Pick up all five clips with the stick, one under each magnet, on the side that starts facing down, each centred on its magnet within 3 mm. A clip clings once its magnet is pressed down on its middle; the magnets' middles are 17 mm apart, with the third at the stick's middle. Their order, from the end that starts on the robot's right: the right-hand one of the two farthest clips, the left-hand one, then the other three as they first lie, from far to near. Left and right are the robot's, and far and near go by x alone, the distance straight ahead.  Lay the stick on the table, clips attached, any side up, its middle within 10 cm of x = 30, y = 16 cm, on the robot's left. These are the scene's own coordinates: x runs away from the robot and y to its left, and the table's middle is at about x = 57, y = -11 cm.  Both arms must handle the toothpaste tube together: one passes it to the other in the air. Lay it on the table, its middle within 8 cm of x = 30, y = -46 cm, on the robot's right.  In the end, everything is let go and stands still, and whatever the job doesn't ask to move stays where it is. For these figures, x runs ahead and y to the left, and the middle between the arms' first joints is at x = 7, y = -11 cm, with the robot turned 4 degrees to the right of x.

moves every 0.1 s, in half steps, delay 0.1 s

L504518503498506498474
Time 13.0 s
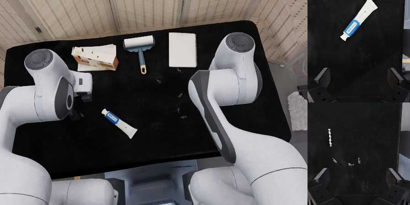C570 R550711336501600501510501400085e560628217 L427712324502600500508499400085e435628206

L509534508499514494474
L518572513496528487478
L527606521495540481493
L537634523492546476500
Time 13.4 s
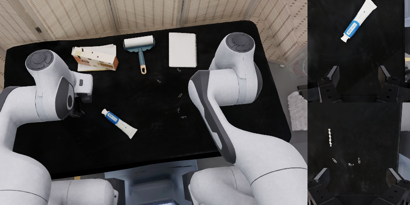C570 R550711336501600501510501400085e560628217 L427715325503600500500500400059e434627208

L542646526488548474500
L542648526488550474500
L542644528488550474500
L540642529490550476500
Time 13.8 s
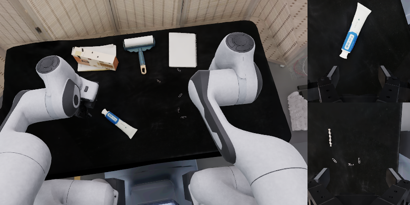C570 R550711336501600501510501400085e560628217 L432734328514599494475497403059e429622223

L538640529490548476500
L535634532490548476500
L532630536492548478500
L524606535493538483500
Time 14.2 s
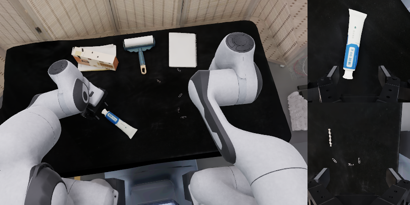C570 R550711336501600501510501400085e560628217 L438753330523596485451498413059e428620245

L519586532494528487500
L512554524497516491500
L509528520499508494500
L506512513
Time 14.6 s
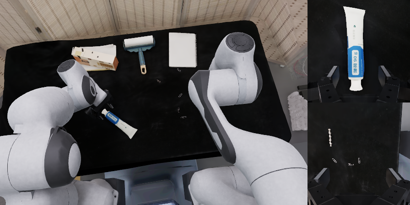C570 R550711336501600501510501400085e560628217 L440765333526594478439498421059e431622262

L507504509
L507502505
L508504503
L506504503
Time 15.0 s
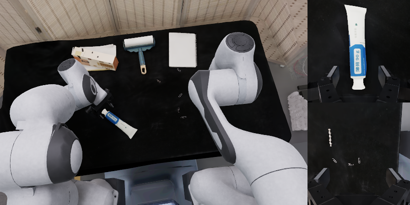C570 R550711336501600501510501400085e560628217 L440766334526594478438499422059e432622264

L504504501
L502504500
L500504500
L500504500
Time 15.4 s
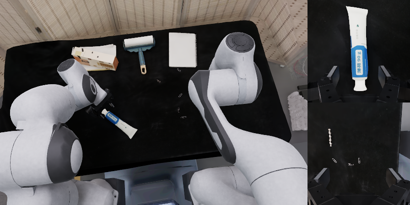C570 R550711336501600501510501400085e560628217 L441766334527594479438500422059e432622264

hold
hold
hold
hold
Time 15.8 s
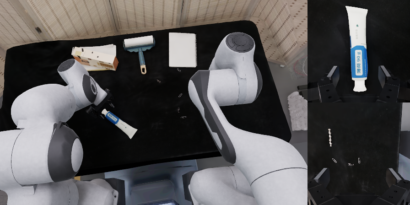C570 R550711336501600501510501400085e560628217 L441766334527594478438500422059e432623265

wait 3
L500516498500498500494
L500532498500494500494
L499554496500494502494
L497566493500494502500
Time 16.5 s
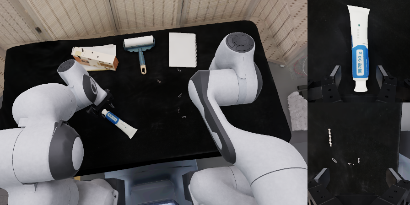C570 R550711336501600501510501400085e560628217 L441768335528594479439501420053e432623267

L497566491
L499548492
L503538494
L506528499
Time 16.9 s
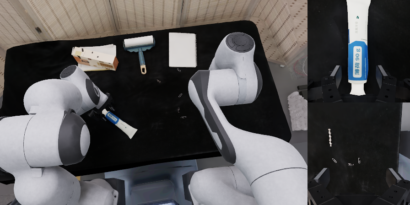C570 R550711336501600501510501400085e560628217 L440777334528594479441500419053e434626274

L506524503
L506522503
L505522505
L503522505
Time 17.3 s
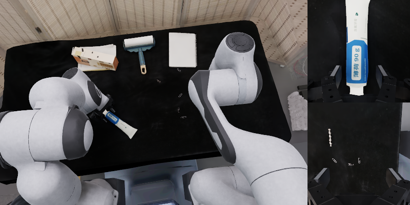C570 R550711336501600501510501400085e560628217 L440780333528594479441500419053e435627277

L503522505
L504522503
L504516503
L504510503
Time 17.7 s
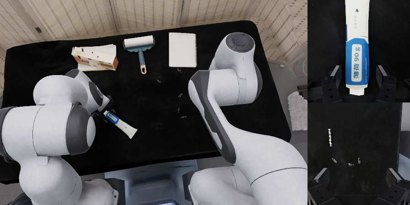C570 R550711336501600501510501400085e560628217 L440783333528594479441499419053e436629280

L503504505
L503500505
L504498503
L500498502
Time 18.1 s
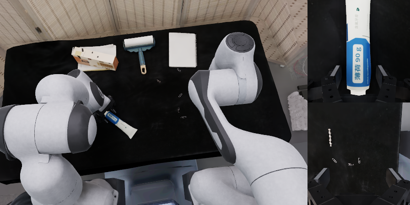C570 R550711336501600501510501400085e560628217 L441784334528594479441500419053e436629281

L498498500500498500460
L498498500500498500460
L498498500500498500460
L500498498500500500466
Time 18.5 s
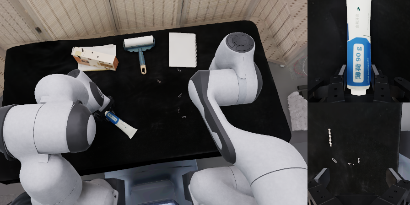C570 R550711336501600501510501400085e560628217 L441784334528594479441500419031e436629281

L500500498500500500473
L500500498500500500473
L500500498500500500473
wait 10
R488508500500500502485 L500484498
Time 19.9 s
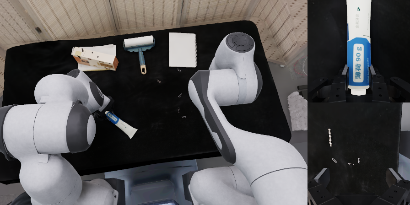C570 R550711336501600501510501400085e560628217 L441784334528594480441500419027e436629281

R476516500499502504485 L500470498
R443534498499504508487 L511436498500494500490
R415554498498504512500 L519404497500488500490
R389576495498506514500 L544394493498476500490
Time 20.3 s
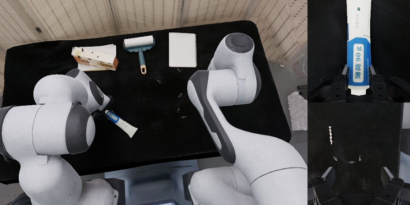C570 R547712336499600502509502400070e560628217 L441782335529594481443501418027e435628279

R375588495495508515500 L565396487498466502490
R371594494495508517500 L581414479498458502490
R371594494495508517500 L590432475495456503490
R375594495495510517500 L593444478496454501490
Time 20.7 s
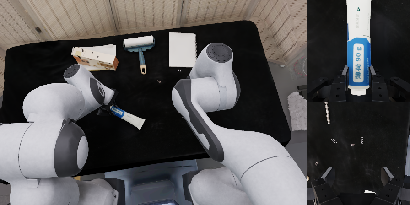C570 R529722336490599502507503400070e561626222 L450770337532594486458501409027e434623267

R375594495493510517500 L592450485500450502490
R375592495493510517500 L589454489500448500490
R375594495493510517500 L589452489500448500490
R383588496493508515500 L573458488500458500490
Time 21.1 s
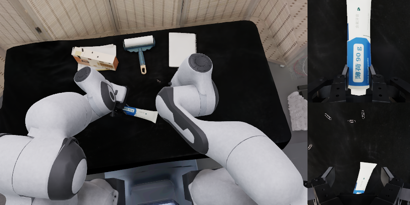C570 R511733335480598502503503400070e560622232 L463764336534594493481500402027e436621260

R393584496494508513500 L557462489500466500490
R417566496494508509500 L534472490500478498490
R437550499495506507500 L516478491500488498490
R461530503495504503500 L508484491500492498490
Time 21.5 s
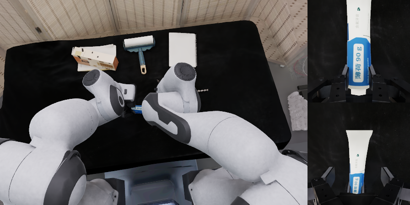C570 R497744334474597501500501400070e557620245 L471761336534594498496499400027e436620256

R475516504 L505486493
R483508503 L505486493
R486506502 L505484493
R488508500 L505486493
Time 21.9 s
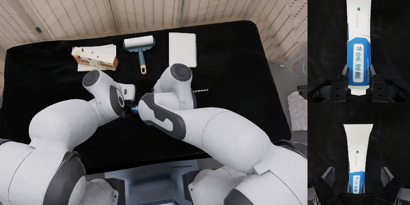C570 R494746335473596501500501400070e555619248 L472760336534594499498499400027e436620255

R488508500 L505488493
R488510500 L503492494
R490508500
R494506501
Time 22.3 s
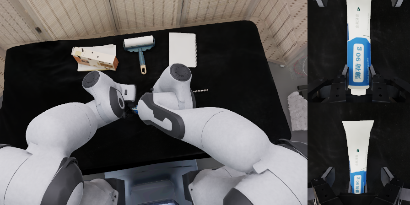C570 R493746335473596500499500400070e554619249 L473758335535594500500500400027e435620252

R498504502 L498504502
L498504502
L500504502
L500504502
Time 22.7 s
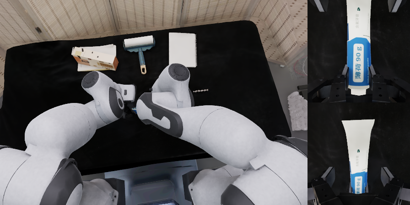C570 R492747335473596500498499400070e554619251 L472758334535594500500500400027e435620252

L500504502
L500504502
L500504502
L500504502
L500504502
L500504502
R496514499 L500504502
R492532499 L500504502
R488550498
R489564496
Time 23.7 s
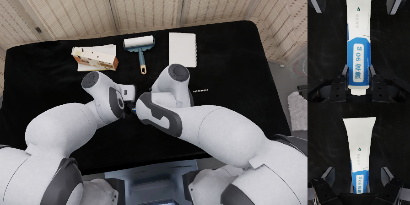C570 R491748335472596501497500400070e553619252 L472759334535594500500500400027e435620252

R491566494 L501500504
R493558495 L501498506
R494546497 L501498506
R494536499 L501498504
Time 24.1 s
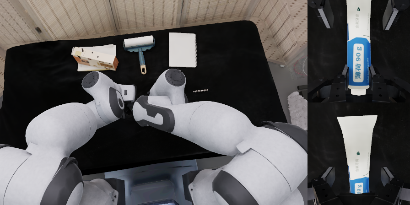C570 R490755334472596500497500400070e550620258 L472759334535594499500499400027e435620252

R494528501
R491526503
R491526503
R489526502
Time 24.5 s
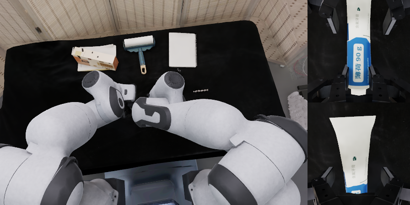C570 R489759334473596501497500400070e548620262 L472759335535594500500500400027e435620253

R491524503
R491518505
R493512505
R493508505
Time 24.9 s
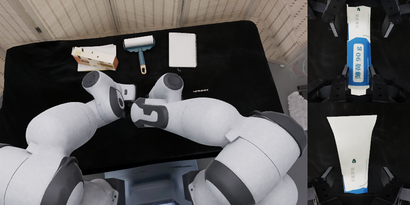C570 R489761334473596500497499400070e546621264 L472759335535594499499500400027e435620253

R495508503
R495508503
R497508504
R497506504500498500460
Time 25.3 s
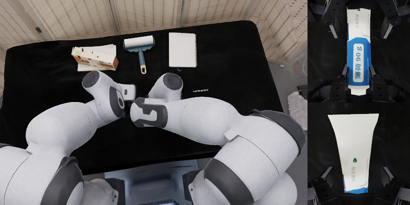C570 R488762334473596500498500400070e546621265 L472759335535594499499500400027e435620253

R500504502500500500460
R500500502500500500460
R502498500500500500460
R502498498500500500460
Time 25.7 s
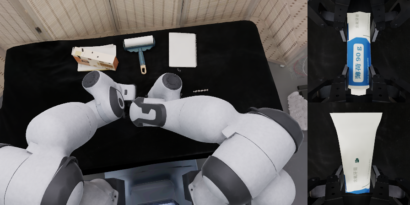C570 R488763335473596500498500400038e545621266 L472759335535594499499500400027e435620253

R502498498500500502463
R502498498500500502463
R502498498500500500463
hold
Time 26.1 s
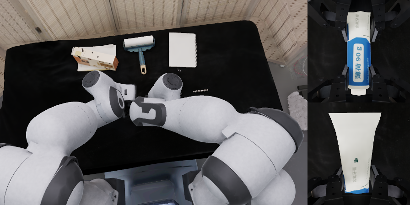C570 R488763335472596500498500400037e545621266 L472759335535594499499500400027e435620253

hold
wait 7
L500498498500500500529
L500498498500500500529
L500498498500500500529
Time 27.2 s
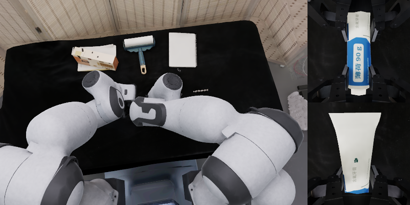C570 R488763335472596500499500400036e545621266 L472759335535594499499500400032e435620253

L500498500502500500519
L491482503502500500507
L485466504
L467432502
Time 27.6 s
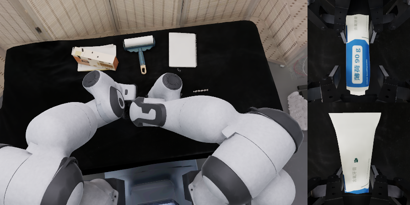C570 R488763335473596500499500400036e545621266 L473758335535594499498500400056e435620251

L453400502
R517498497500498500490 L415402498
R532500493500494500490 L383414494502494500500
R569502488500484500490 L356446487502494500500
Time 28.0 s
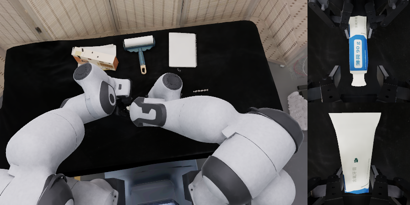C570 R488763334473596500498500400036e545621266 L466746335535594498496499400056e431619242

R600504485500476500490 L343474481
R629504482500470500490 L340494474
R644504478502466500490 L342502473
R648504475502464500490 L346502475
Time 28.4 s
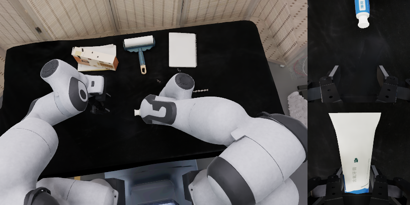C570 R502764332474597497509499400036e549620263 L443739334535594500500500400056e427620232

R647502473502462500490 L348500478
R643502472502462500490 L349494482
R640502475504462501490 L346490488
R638504475504464503490 L345490492
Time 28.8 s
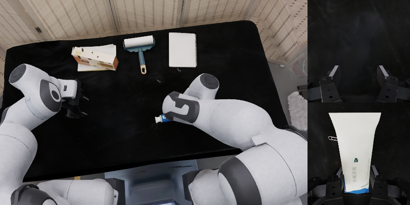C570 R526766329477597492527498404036e555619258 L420739330535594500500500400056e426620230

R638504475504464503490 L341494493
R638504475502464502490 L346502496
R638506477502462502490 L352510497495504503500
R638506479504462503490 L384514500493504503500
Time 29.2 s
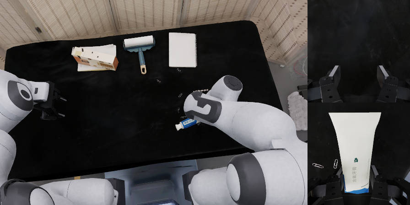C570 R548768325480597489543498410036e559619254 L398735328536593503501503400056e424621231

R637508481504462503490 L410518503493504503500
R616526484502468502490 L444520505493504503500
R597542488502474502490 L467518504493504503500
R562564496500480502490 L479518503493504503500
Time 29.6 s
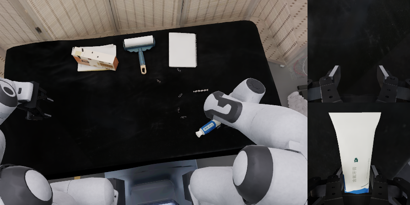C570 R568769321481597487557500418036e562620254 L387735328536593502501502400056e423620237

R538582504498486500490 L484516501495504503500
R521582510496492497490 L486514502
R514574513496494497490 L486514502
R511562518496496497490 L487512502
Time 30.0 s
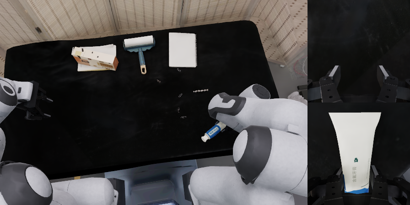C570 R573776319481597487561501421036e563620263 L386735328535594501500501400056e423620238

R510552522 L489510502
R508538522 L491508503
R508528522 L496504501
R507520519
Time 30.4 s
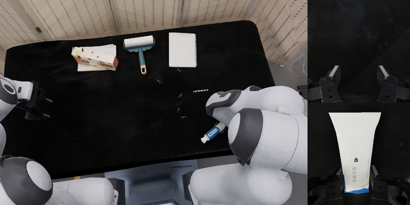C570 R573782318481597485562500421036e562622273 L385737328534594499499499400056e422620241

R507516519
R505514519
R505514519 L502496500
R506514515500496498525 L504496501
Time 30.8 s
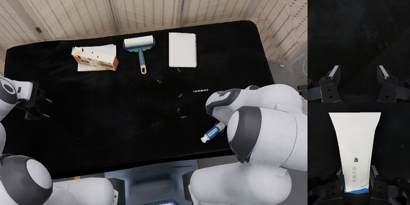C570 R573782319481597486562500421036e562622275 L384737328534594499499499400056e422620241

R507514509500498498525 L504496501
R506510503500500498525 L504498501
R506506499500500500518 L504498501
R502500498500500500507 L502498500
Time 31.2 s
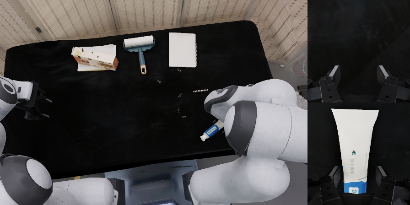C570 R574784321483597486563500422058e561623278 L384737328534594499499499400056e422620241

R502496498
R500494498
R500494498
R498494500
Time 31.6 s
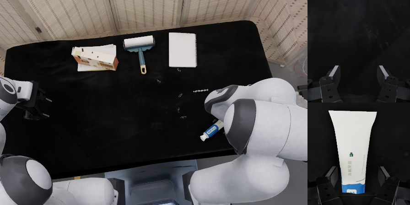C570 R574785321483597485563499422062e561624279 L384737328534594499499500400056e422620241

R496494499
R496494499 L505502497
R496494499 L505502497
R498494500 L503502496
R498494500
R498496498
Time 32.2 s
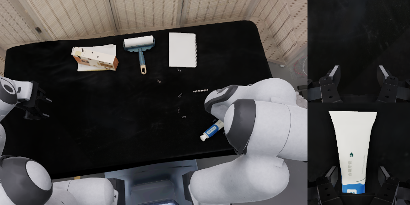C570 R574784321483597485563500422062e561624279 L385737328534594499499500400056e422620241

R499496496
R499498496
R497498493
R497500493
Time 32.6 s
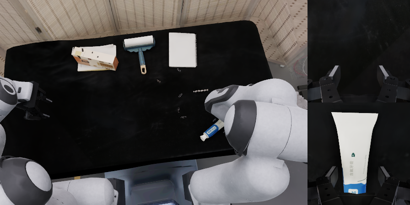C570 R574784322483598486563500422062e562623278 L385737328534594499499500400056e422620240

R497500493
R499500496
hold
hold
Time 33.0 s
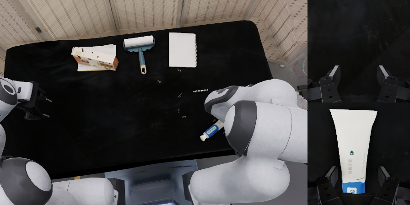C570 R574784321483597486563500423062e562623278 L385737328534594500499500400056e422620240

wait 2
R500486500
R500470500
R499436504
R497406508502504500500
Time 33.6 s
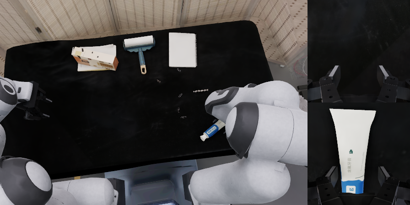C570 R574782321483597484564498423062e562623275 L385737328534594500499500400056e422620240

R480412543503518494500
R468428578504530490500
R455468606501538484469
R450502625495538481469
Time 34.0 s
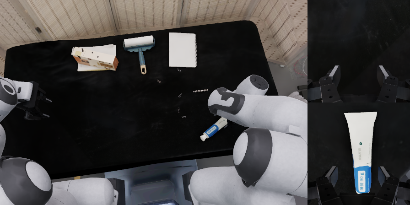C570 R572770327484598487556498417060e563620262 L385737328534594500499500400056e422620240

R448528637490540478471
R447546643486540477486
R451558646486542477500
R452564648486540477500
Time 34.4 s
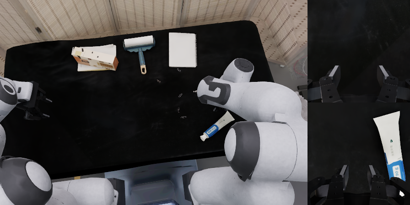C570 R564768344491599489536493407030e559621270 L385737328534594499499500400056e422620240

R455562640487538480500
R457558631487536482500
R464550603490526486500
R472544580492520488500
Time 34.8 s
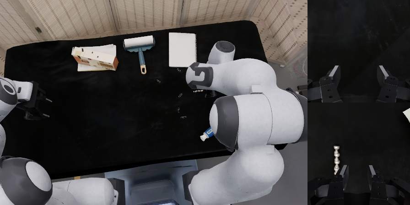C570 R558772362499599486515486402030e554627287 L385737328534594499499500400056e422620240

R481536552493510493500
R487530530494506497500
R491526519
R492524513
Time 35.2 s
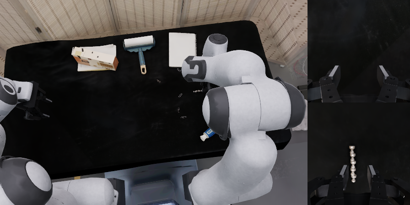C570 R556774369501599484508484402030e552630294 L385737328534594499499500400056e422620240

R490524512
R490524512
R490522512
R490518510
R493512507
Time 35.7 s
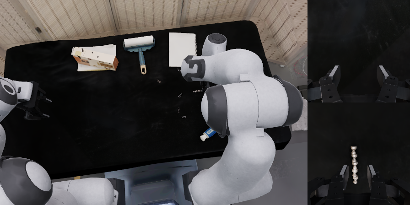C570 R556776369502598483508483402030e552631296 L385737328534594499499500400056e422620240

R493504503
R496498499
R498494498
R498492498
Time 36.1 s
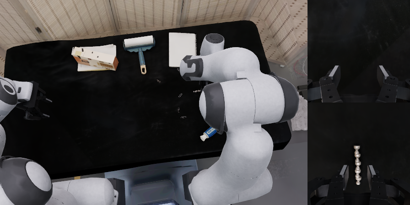C570 R555778370502598482508482402030e551633298 L385737328534594499499500400056e422620240

R498492498
R499492496
R501494496
R501494496
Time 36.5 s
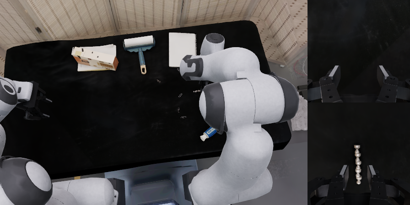C570 R555778371501598482507482402030e551633298 L385737328534594499499500400056e422620240

R501494496
R501494496
R501496496
R501498494
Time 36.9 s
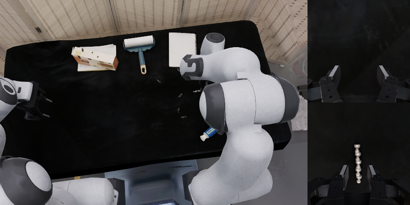C570 R555777371501598482507482402030e551633297 L385737328534594499499500400056e422620240

R501500494
R503502494
R503502494
hold
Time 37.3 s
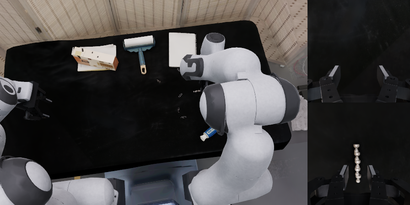C570 R555777370501598482507482402030e551632297 L385737328534594500499500400056e422620240

hold
hold
hold
hold
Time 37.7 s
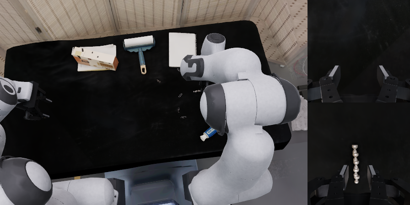C570 R555777370501598482508482402030e551632297 L385737328534594500499500400056e422620240

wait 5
R498514502500498500493
R498522500500498500493
R498524500500498500494
R498530500
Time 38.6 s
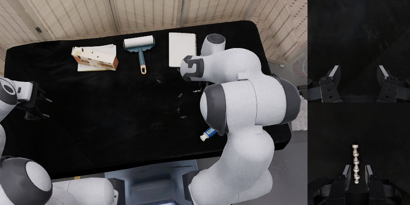C570 R555777370501598483509483402023e551632297 L385737328534594500499500400056e422620240

R498532502
R500536502
R499532504
R501534504
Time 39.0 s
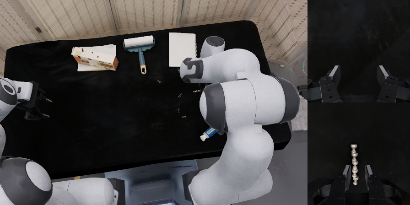C570 R555779369501599483509483402023e551633298 L385737328534594500499500400056e422620240

R501534504
R501534504
R501528504
R499524506
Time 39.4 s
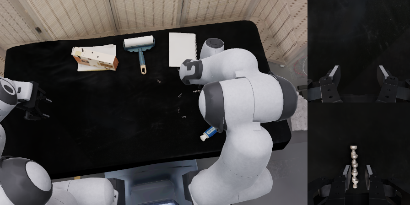C570 R555782368501599483509483402023e551634299 L385737328534594500499500400056e422620240

R499518506
R499516508
R501516508
R501516508
R501514508
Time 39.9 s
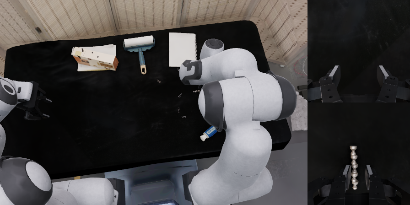C570 R555783368501599483509483402023e551634300 L385737328534594499499500400056e422620240

R501512508
R500506510
R500502510
R499498506
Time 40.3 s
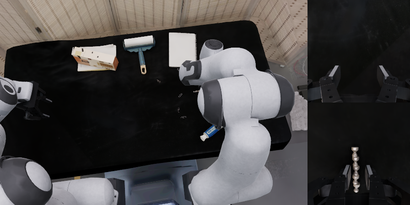C570 R555785369501598482509482402023e550635301 L385737328534594499499500400056e422620240

hold
hold
R499498496
R501498496
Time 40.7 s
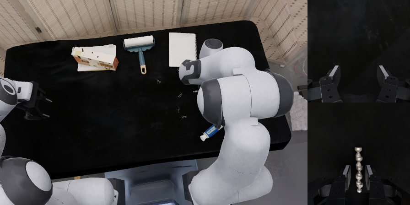C570 R555785369501598483509483402023e550636302 L385737328534594499499500400056e422620240

R501498496
R501498496
R499498496
R499498496
R499498496
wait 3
R500496500500500500477
R500496500500500500477
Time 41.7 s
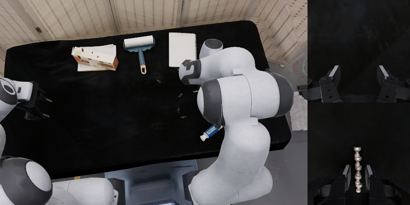C570 R555785369501598482509482402022e550636302 L385737328534594499499500400056e422620240

R500496500500500500479
R500498500500500500490
R500498500500500500490
R500498500500500500490
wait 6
R500484500
R500470500
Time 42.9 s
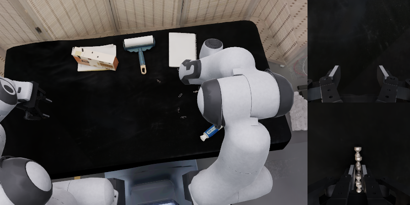C570 R555785369501598482509482402010e550635301 L385737328534594499499500400056e422620240

R497442504
R495420505500496498490
R467432529501480496490
R438452552499464496490
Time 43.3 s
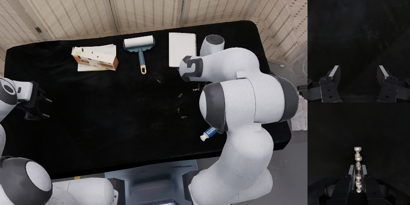C570 R553777370500598482510482402010e551633298 L385737328534594499499500400056e422620240

R411486570497452493490
R396514584495446491490
R395534591495442491490
R400548596493442491490
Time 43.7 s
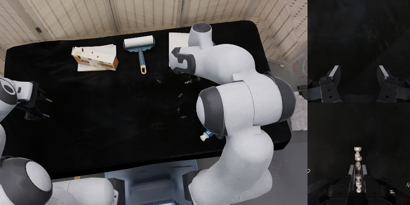C570 R540770378503598482531482407010e548633297 L385737328534594499499500400056e422620240

R415552595494446489490
R426548591494450489490
R449542574495462491490
R465534559497472491490
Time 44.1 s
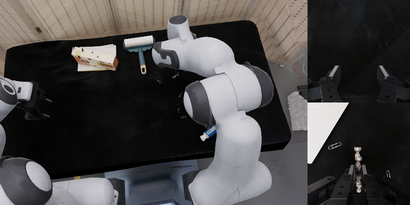C570 R525773389509598481554479419010e542641306 L385737328534594499499500400056e422620240

R487528540499482492490
R500522526501490492490
R505518517501492492490
R508516514501494492490
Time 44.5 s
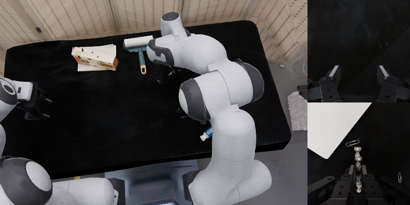C570 R521775393511598481560478423010e540645310 L385737328534594499499500400056e422620240

R508516512501494492490
R506516511501496492490
R505516509501498494490
R501514508
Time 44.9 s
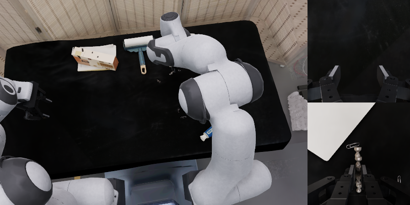C570 R521775394513597481561477424010e539646311 L385737328534594499499500400056e422620240

R501510506
R501504504
hold
R502496500
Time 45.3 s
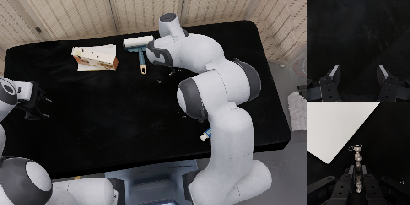C570 R521778395514597481562477425010e539647312 L385737328534594499499500400056e422620240

R502494498
R500496498
R501496496
R501496496
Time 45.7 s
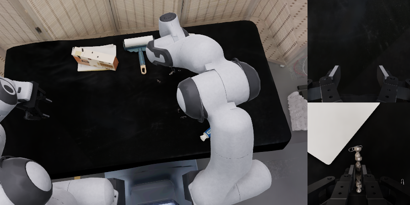C570 R521777395515597482561477424010e538647312 L385737328534594499499500400056e422620240

R501496496
R501496496
R501496496
R500502498
R500508498
R500514500
R498520502
R498524500
R498528500
R498532500
R498532502
R500532502
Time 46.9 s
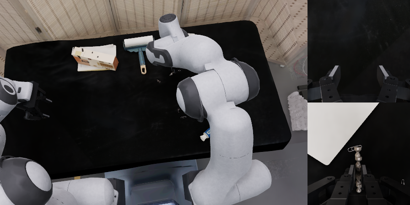C570 R522779395515597481561476424010e538648313 L385737328534594499499500400056e422620240

R500530502
R500530502
R500530502
R500526502
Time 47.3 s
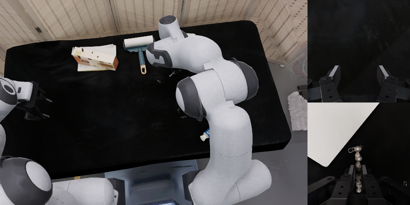C570 R522781394515597481561476424010e538649313 L385737328534594499499500400056e422620240

R500522502
R499518504
R499516504
R500514502
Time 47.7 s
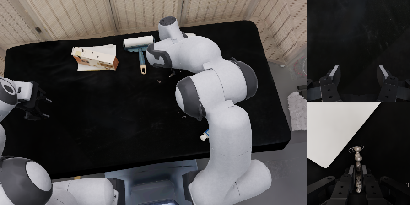C570 R521783395515597481561476424010e538650314 L385737328534594499499500400056e422620240

R500510500
R500506500
hold
hold
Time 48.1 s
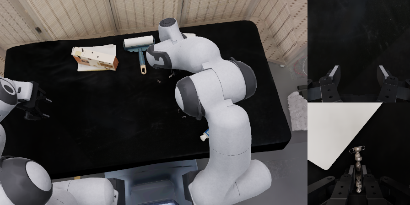C570 R521784395515597482561477424010e538650314 L385737328534594499499500400056e422620240

hold
R500482500
R500466500
R487436494
R476410486
R438426461
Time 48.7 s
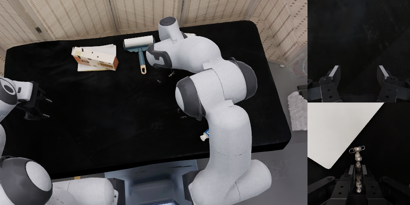C570 R521782396514597483561478424010e537649313 L385737328534594499499500400056e422620240

R401454438
R381484423
R378506418
R408510433
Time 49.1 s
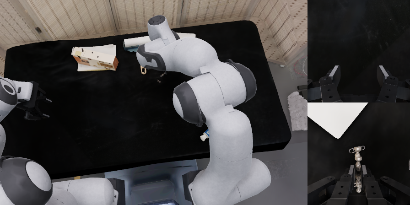C570 R507776390514598483561478424010e535646309 L385737328534594499499500400056e422620240

R439504455
R473498477
R493496491
R501494496
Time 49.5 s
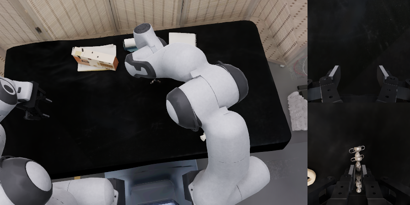C570 R497778383515597482561477424010e531646307 L385737328534594499499500400056e422620240

R503494496
R501494496
R501494496
R501494496
R499494496
R497494495
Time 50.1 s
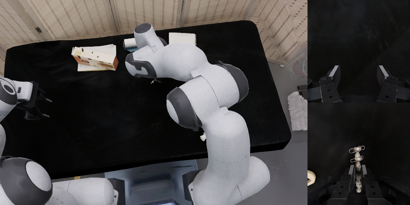C570 R497778383515597482561477424010e531646307 L385737328534594499499500400056e422620240

R497494495
R497494495
R499496496
R499498496
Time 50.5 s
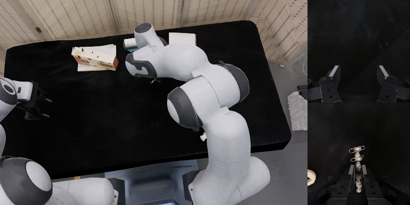C570 R497777383515597482561477424010e531646307 L385737328534594499499500400056e422620240

hold
hold
hold
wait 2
R498506500
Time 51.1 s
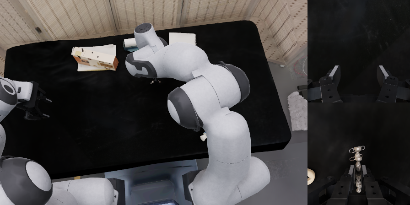C570 R497777382515597482561477424010e531645307 L385737328534594499499500400056e422620240

R498512498
R498518498
R498522498
R496526499
R495528503
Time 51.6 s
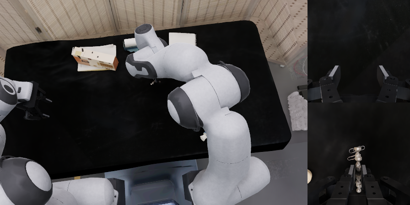C570 R497778381515597481561476424010e531645307 L385737328534594499499500400056e422620240

R495528505
R495530507
R495530507
R495532507
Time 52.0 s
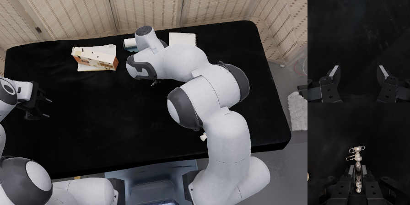C570 R498779380515597481561476424010e531646307 L385737328534594499499500400056e422620240

R495532507
R495532507
R495526507
R494522509
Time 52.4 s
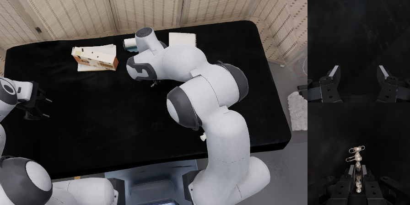C570 R498782380515597481561476424010e531646308 L385737328534594499499500400056e422620240

R494518509
R494516509
R494516509
R494516509
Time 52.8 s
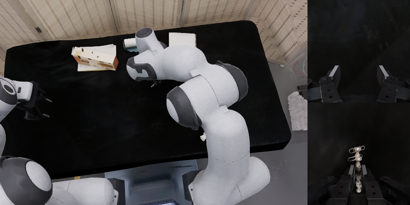C570 R498782380515597481561476424010e531647308 L385737328534594499499500400056e422620240

R494516509
R495512507
R497506508
R497502508
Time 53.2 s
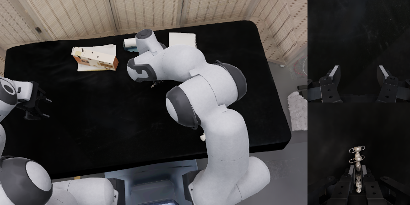C570 R497784380514597482561477424010e530648309 L385737328534594499499500400056e422620240

R497498508
R497500506
hold
hold
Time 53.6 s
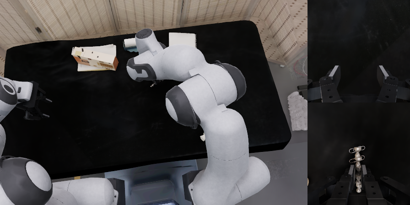C570 R497784381514597482561477424010e530648309 L385737328534594499499500400056e422620240

hold
R503500496
R503498496
R503498496
R503500496
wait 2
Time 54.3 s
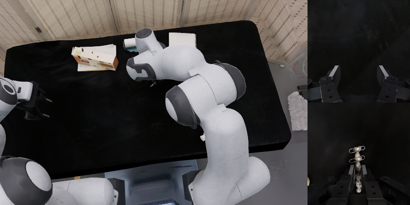C570 R497784381514597482561477424010e530648309 L385737328534594499499500400056e422620240

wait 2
R502484500
R502468500
R509440495500508498490
R515412493500516500490
R536420482502534500490
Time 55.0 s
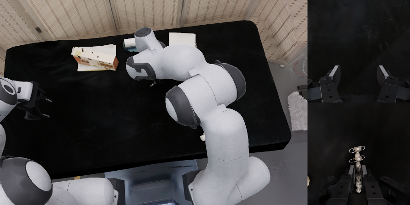C570 R497782381515597481559476423010e530647309 L385737328534594499499500400056e422620240

R551438472502552502490
R568466459502564502490
R578488450499568504490
R578498447501570504490
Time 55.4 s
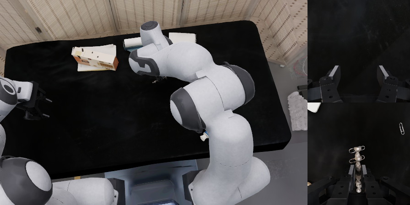C570 R502774380511597478538475411010e534642305 L385737328534594499499500400056e422620240

R574500450503570505490
R569498451505572505490
R567494453505572505490
R567492453506572503490
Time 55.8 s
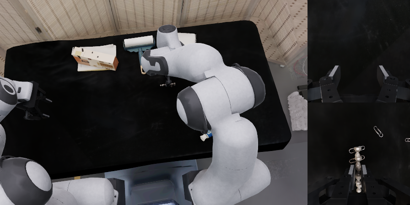C570 R513777374503597474504474404010e538639303 L385737328534594499499500400056e422620240

R569492453506572503490
R567492455508570503490
R564492456508568503490
R552490460508554503490
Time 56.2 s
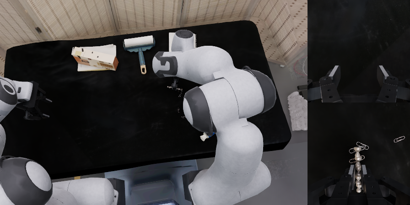C570 R522778370494597475469475408010e541636300 L385737328534594499499500400056e422620240

R540488466506542503490
R524486476506526503490
R513484484506516503490
R506486489508508503490
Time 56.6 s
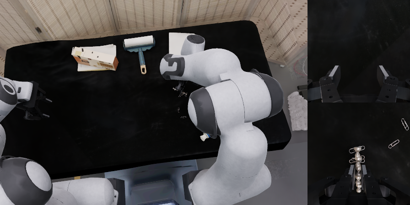C570 R528779366490597477452475416010e544634298 L385737328534594499499500400056e422620240

R506486491508506503490
R506486489508504503490
R506486489506504503490
R506488489506504503490
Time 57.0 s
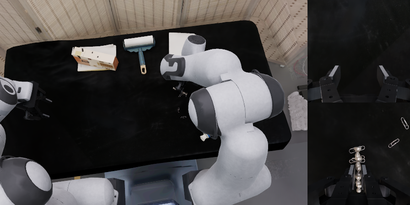C570 R528778366489597478450476417010e544633297 L385737328534594499499500400056e422620240

R504490490
R503494494
hold
hold
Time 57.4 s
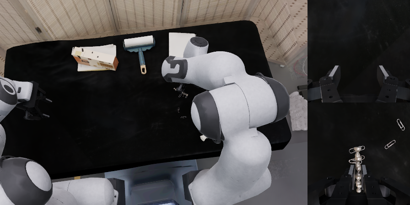C570 R529776365488597480449477417010e545631294 L385737328534594499499500400056e422620240

R499504504
R499506504
R497506504
R497506504
R497506504
R499506504
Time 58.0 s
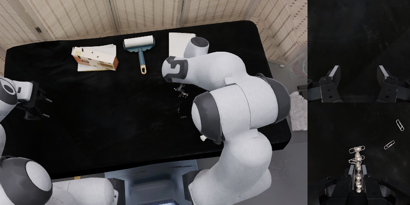C570 R529776364488597480449477417010e546631294 L385737328534594499499500400056e422620240

R499506504
R501506504
R499510504
R499516504
R499520506
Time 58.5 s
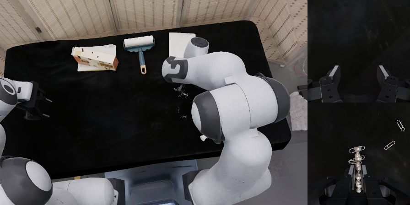C570 R529777364488597480449477417010e545632295 L385737328534594499499500400056e422620240

R499522506
R499520506
R499518506
R499514506
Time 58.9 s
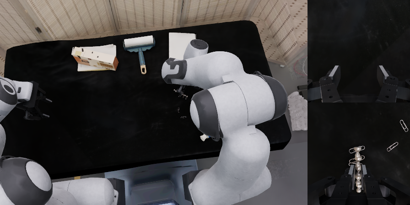C570 R529780364488597480449477417010e545633296 L385737328534594499499500400056e422620240

R499514506
R497512506
R497514506
R497514504
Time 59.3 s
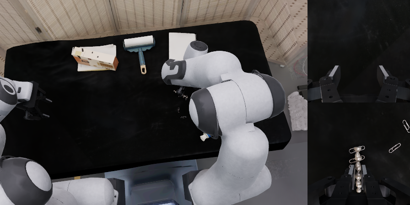C570 R529782364488597480449477417010e544634298 L385737328534594499499500400056e422620240

R499514504
R499510506
R499506506
R499502506
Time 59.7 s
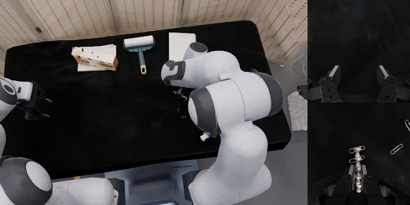C570 R529784363488597480449477417010e544634299 L385737328534594499499500400056e422620240

R499500508
R499498508
R499500506
hold
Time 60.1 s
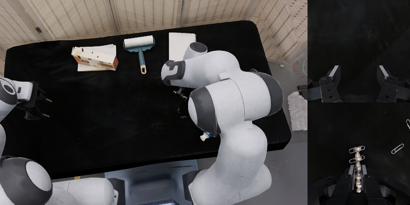C570 R529784364488597481449477417010e544635299 L385737328534594499499500400056e422620240

hold
hold
hold
hold
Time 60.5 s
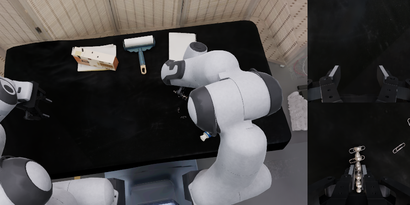C570 R529784364488597481449477417010e544635299 L385737328534594499499500400056e422620240

hold
R498484498
R498470498
R499442492498492500490
R501414482498486500490
R507422461500468500490
R513440439500452498490
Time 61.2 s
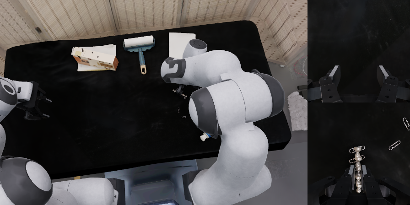C570 R527780365487597479453476415010e545633297 L385737328534594499499500400056e422620240

R516468418501440496490
R517492403501434494490
R513502401501434494490
R512504407503436496490
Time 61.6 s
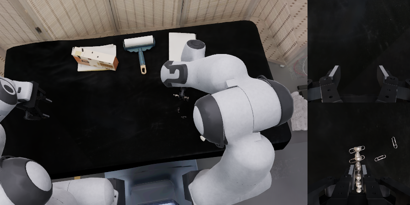C570 R529776357493597476479475406010e546630292 L385737328534594499499500400056e422620240

R511500427505450497490
R510494443507462497490
R510488463507476497490
R508484475507486497490
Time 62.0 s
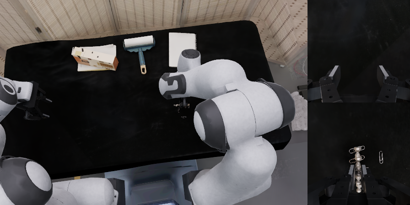C570 R529779348499597474502474403010e546629289 L385737328534594499499500400056e422620240

R509482483507492495490
R509484485507494495490
R507484485505494495490
R507486485505496495490
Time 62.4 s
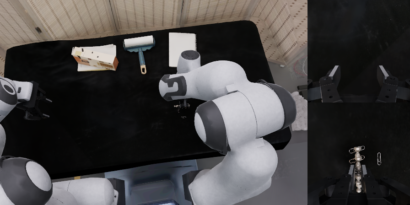C570 R529778347500597474505475403010e546628288 L385737328534594499499500400056e422620240

R505486485505498497490
R504488489
R505492495
R504498499
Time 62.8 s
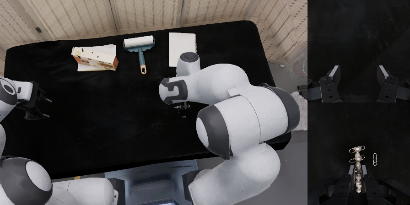C570 R529777345501597476507476403010e547627285 L385737328534594499499500400056e422620240

R504502503
R501506504
R499506504
R499506504
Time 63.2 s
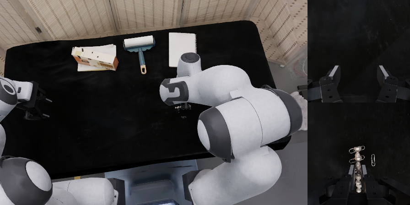C570 R530776345501597477506477403010e547626284 L385737328534594499499500400056e422620240

R499506504
R499506504
R499506504
R499506504
R499506504
R499506504
R497504504
R497502506
R497500506
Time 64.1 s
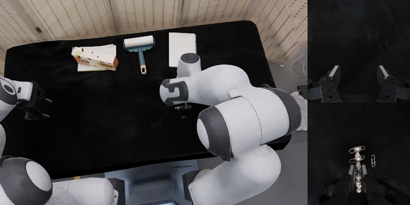C570 R530777345502597477506477403010e547626285 L385737328534594499499500400056e422620240

R497498504
hold
hold
hold
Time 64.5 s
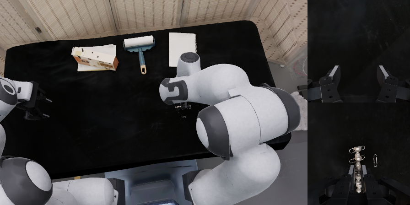C570 R530777345502597477506477403010e547627285 L385737328534594499499500400056e422620240

hold
R500504498
R500510498
R500516498
R500520498
R500522500
R498522502
R498520502
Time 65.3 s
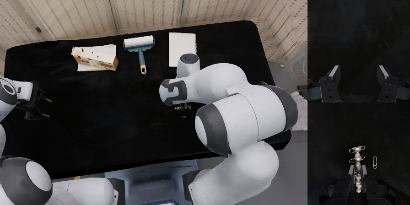C570 R530779345502597476506476403010e546627287 L385737328534594499499500400056e422620240

R496518501
R496516501
R496516501
R494516501
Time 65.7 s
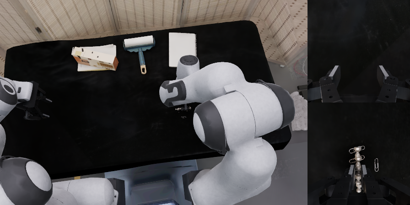C570 R531782344503597476506476403010e545628289 L385737328534594499499500400056e422620240

R494516501
R494512501
R494508501
R492506501
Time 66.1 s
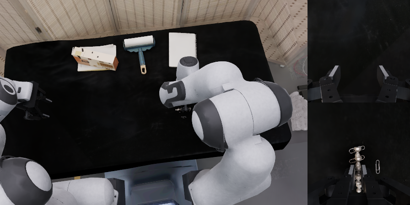C570 R531783344503597476506476403010e545629290 L385737328534594499499500400056e422620240

R491504503
R494502501
R496502501
hold
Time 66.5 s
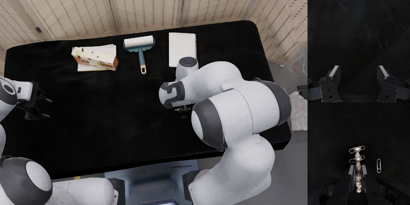C570 R530784344502597477506477403010e545629290 L385737328534594499499500400056e422620240

hold
hold
hold
R502482500
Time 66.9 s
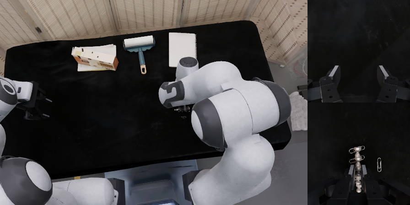C570 R530784344502597477506477403010e545629290 L385737328534594499499500400056e422620240

R502464500
R505438493500512500490
R509414481498526500490
R516422466498548500490
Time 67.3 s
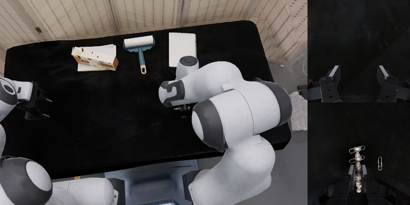C570 R530782345501597477505477403010e545629289 L385737328534594499499500400056e422620240

R522438453500562500490
R529466440500572498490
R533486429498576498490
R530496430498578498490
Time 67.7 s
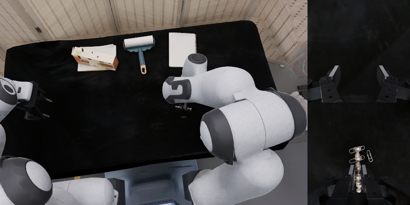C570 R531775342493597477476476406010e549625282 L385737328534594499499500400056e422620240

R530498434500578498490
R527498440502576498490
R526494442502576498490
R521490449502560498490
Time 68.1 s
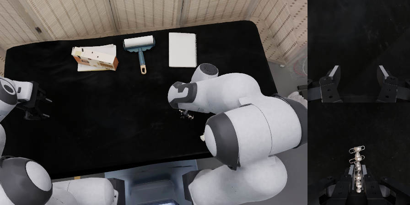C570 R535778335486597480442476422010e551624279 L385737328534594499499500400056e422620240

R517488458500546498490
R509484469502530500490
R506482479502518500490
R503482484502510500490
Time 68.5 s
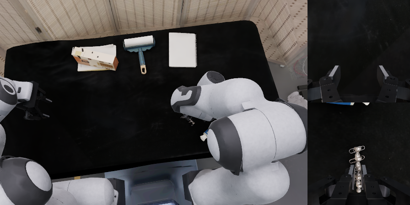C570 R537779331482597484427476436010e552623276 L385737328534594499499500400056e422620240

R503484484502508500490
R503484484502506500490
R503484484502506500490
R502486486
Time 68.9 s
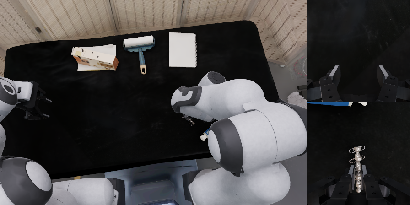C570 R537778331482597484425476438010e552622275 L385737328534594499499500400056e422620240

R500488490
R499492494
hold
hold
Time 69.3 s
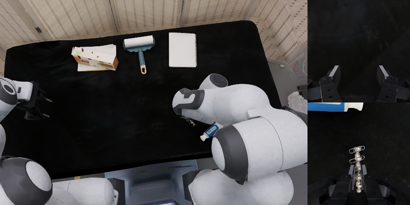C570 R538776329481597486424476439010e553621271 L385737328534594499499500400056e422620240

R500504502
R500506502
R500506502
R500506502
R500506502
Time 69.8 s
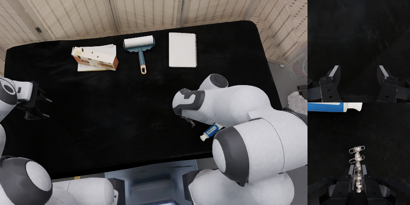C570 R537776329481597486424477439010e554621270 L385737328534594499499500400056e422620240

R502506502
R502506502
R501506504
R501510504
R501516504
R501520506
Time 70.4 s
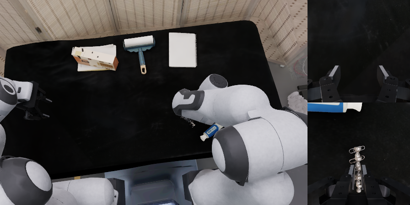C570 R537777328481597486424477439010e553621271 L385737328534594499499500400056e422620240

R499522506
R497522506
R495520507
R493518507
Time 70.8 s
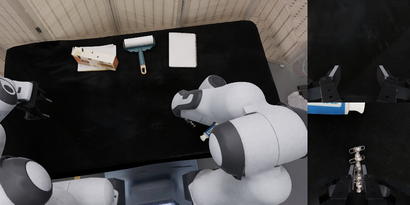C570 R538779328483597485424478439010e552622274 L385737328534594499499500400056e422620240

R493516507
R493516507
R491516505
R491516505
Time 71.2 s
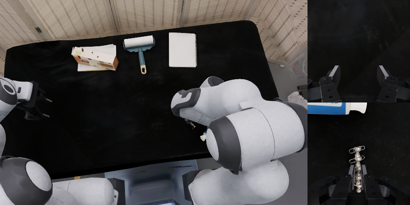C570 R539782328483597485423477440010e551623277 L385737328534594499499500400056e422620240

R491516505
R491512507
R489508506
R489506506
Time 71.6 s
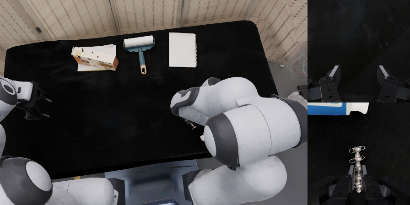C570 R539783327483597485423477440010e550624279 L385737328534594499499500400056e422620240

R489502506
R488502508
R488502508
R493502507
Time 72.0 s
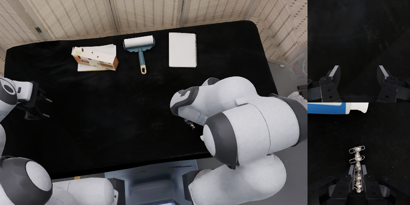C570 R538784328483597485424477439010e550624280 L385737328534594499499500400056e422620240

R497502504
hold
hold
hold
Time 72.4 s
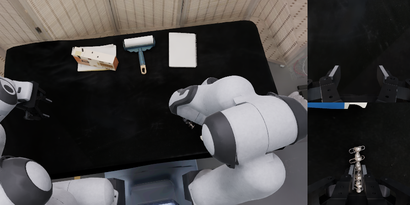C570 R537784328482597485425477439010e549624280 L385737328534594499499500400056e422620240

hold
hold
hold
hold
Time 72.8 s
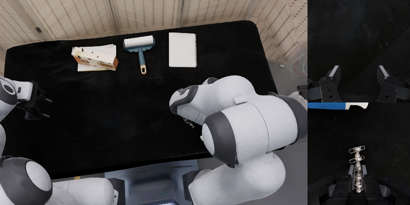C570 R538784328482597486424477439010e549624281 L385737328534594499499500400056e422620240

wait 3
R498480500
R498462500
R489430496498498500490
R477398490498496500490
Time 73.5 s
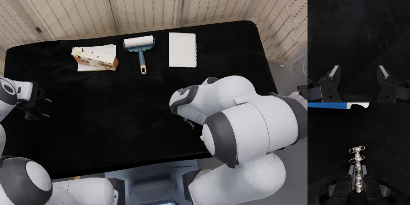C570 R537783329482597485425477438010e550624279 L385737328534594499499500400056e422620240

R450406481500494502490
R430424472502490502490
R416452457502484500490
R433478452498486498490
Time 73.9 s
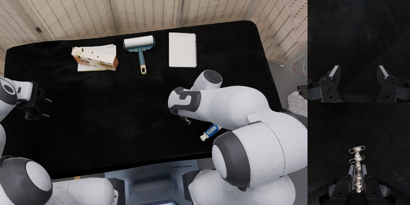C570 R530772330481597485428476435010e553621268 L385737328534594499499500400056e422620240

R431490452497486495490
R429494453497486495490
R418494455498484498490
R431494464498488498490
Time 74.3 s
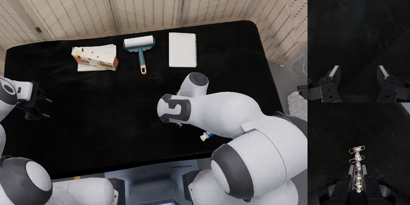C570 R519771325483597483434477428010e551620265 L385737328534594499499500400056e422620240

R425494467498488498490
R420494472498488500490
R410496470498488500490
R425500475498490500490
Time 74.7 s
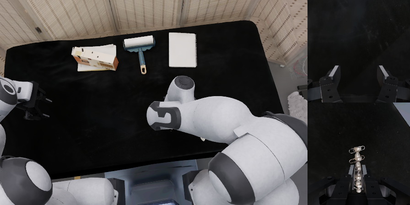C570 R508770321485597483441477423010e549620264 L385737328534594499499500400056e422620240

R421504474496490497490
R417506474496488497490
R409506472496488497490
R425506477496490497490
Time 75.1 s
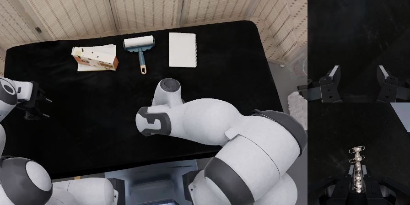C570 R496769318486597482447477418010e546621265 L385737328534594499499500400056e422620240

R421506474496490497490
R419506474496488497490
R411506473496486497490
R427506477497488495490
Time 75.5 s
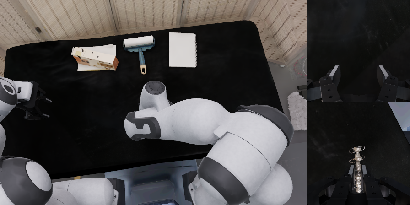C570 R484770314487597480454477414010e542622267 L385737328534594499499500400056e422620240

R427506477497488495490
R425506477499486494490
R417504476499484494490
R433504478499486494490
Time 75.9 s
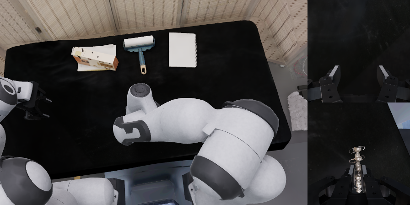C570 R472770311488597479461476411010e537624270 L385737328534594499499500400056e422620240

R429504478497486493490
R427506477497484491490
R419506478499484492490
R432506482499488494490
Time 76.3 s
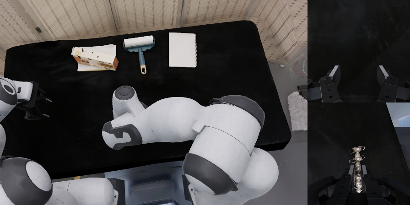C570 R460770308490597478468476408010e532626273 L385737328534594499499500400056e422620240

R428506480499486494490
R428506480499484492490
R418506480501484492490
R432504484501488492490
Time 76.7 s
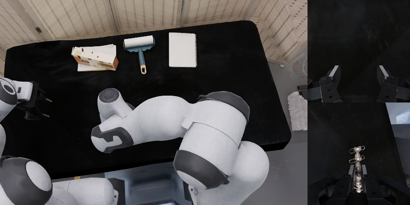C570 R449770304491597477476475406010e527628276 L385737328534594499499500400056e422620240

R428508482501486492490
R426510481501484492490
R420510482501484492490
R435510487501488492490
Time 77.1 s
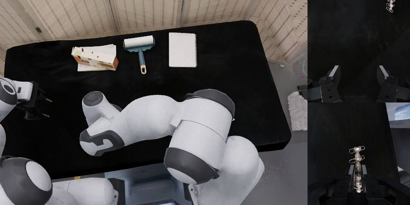C570 R437770301493597476484475404010e521632279 L385737328534594499499500400056e422620240

R451526492501490492490
R468540497503494492490
R478546500503494492490
R486540502505496493490
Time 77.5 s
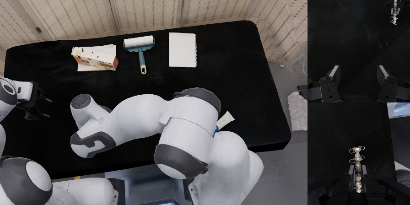C570 R428773298495597475489474404010e516636282 L385737328534594499499500400056e422620240

R489536504505498493490
R493532507507500495490
R496528510507500495490
R498526510509500495490
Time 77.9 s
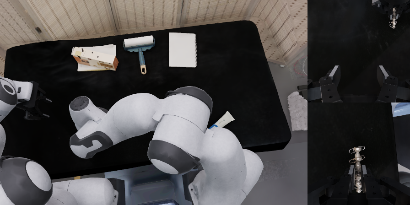C570 R427778297496596473490473404010e512640284 L385737328534594499499500400056e422620240

R500524510509500495490
R500524510509500495490
R500524510507500495490
R502518513507500495490
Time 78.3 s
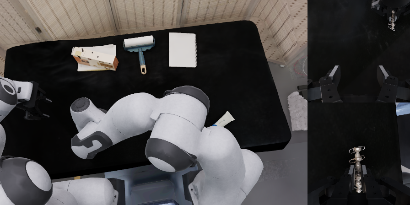C570 R427781297496596473491473404010e511641285 L385737328534594499499500400056e422620240

R500514512509500495490
R500508512509500495490
R502506513509500495490
R502504511509500495490
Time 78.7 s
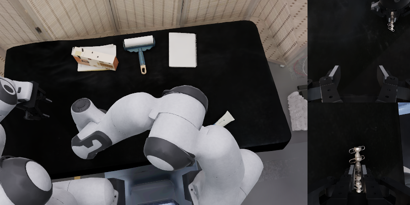C570 R427783297496596473490473404010e510642286 L385737328534594499499500400056e422620240

R502504511509500495490
R501504508507500495490
R499502504
hold
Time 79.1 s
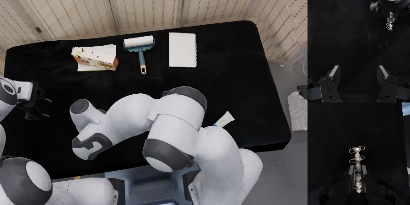C570 R427783299497597476490476403010e510642285 L385737328534594499499500400056e422620240

hold
hold
hold
hold
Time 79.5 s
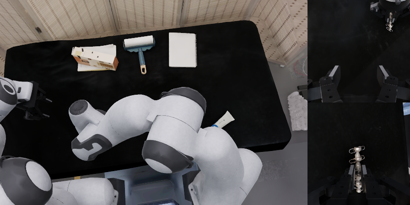C570 R427783299498597477490477403010e509642285 L385737328534594499499500400056e422620240

hold
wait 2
R502498498498500500524
R502498498498500500524
R502498500500500500524
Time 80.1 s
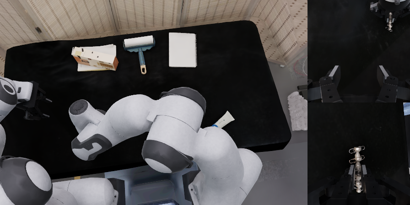C570 R427783299498597477490477403015e509643285 L385737328534594499499500400056e422620240

R502498500500500500514
hold
hold
hold
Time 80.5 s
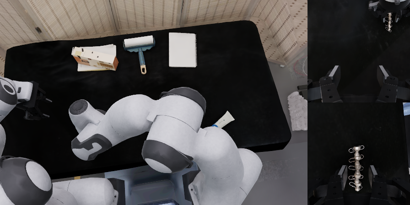C570 R427783299498597477490477403034e509642285 L385737328534594499499500400056e422620240

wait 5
R500486500
R501476504
R502448511
R503422517
R503406519
R505398519
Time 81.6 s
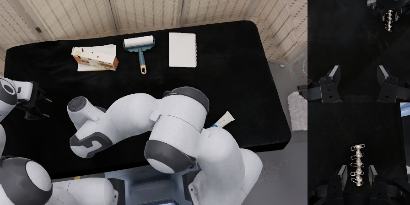C570 R427778301499597477489477403034e511640284 L385737328534594499499500400056e422620240

R504416513
R505438507
R504466499
R503486494
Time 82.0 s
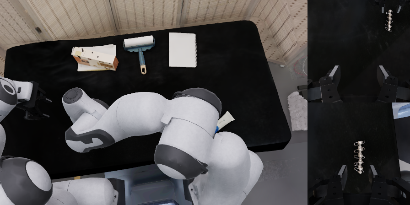C570 R427766304499598478490478403034e517636281 L385737328534594499499500400056e422620240

R501496492
R502498490
R501498492
R501498492
R501498492
R501498494
R503498496
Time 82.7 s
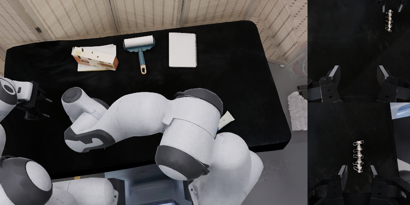C570 R427765304498597477489477403034e517635280 L385737328534594499499500400056e422620240

R502498498
hold
hold
hold
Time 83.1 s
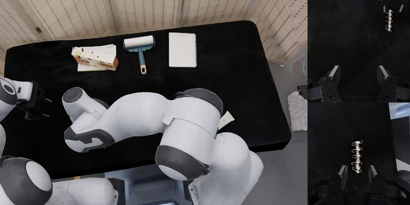C570 R427765303498597477490477403034e517635280 L385737328534594499499500400056e422620240

hold
hold
hold
hold
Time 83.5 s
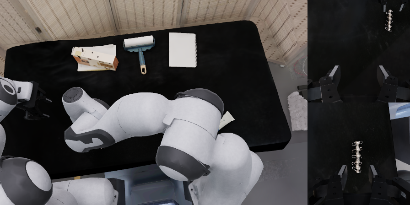C570 R427765303498597477490477403034e517635280 L385737328534594499499500400056e422620240

hold
hold
hold
hold
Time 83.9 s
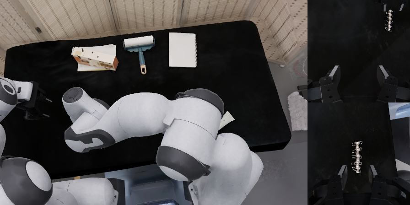C570 R427765303498597477490477403034e518635280 L385737328534594499499500400056e422620240

hold
hold
hold
hold
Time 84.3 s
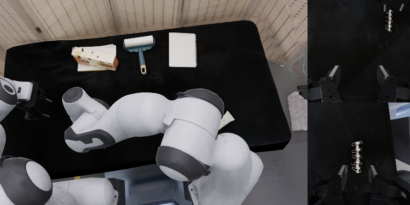C570 R427765303498597477490477403034e518635280 L385737328534594499499500400056e422620240

hold
hold
hold
hold
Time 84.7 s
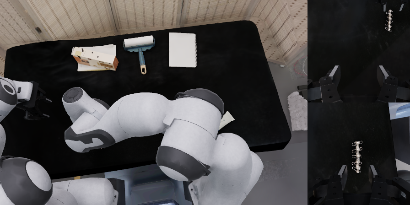C570 R427765303498597477490477403034e518635280 L385737328534594499499500400056e422620240

done
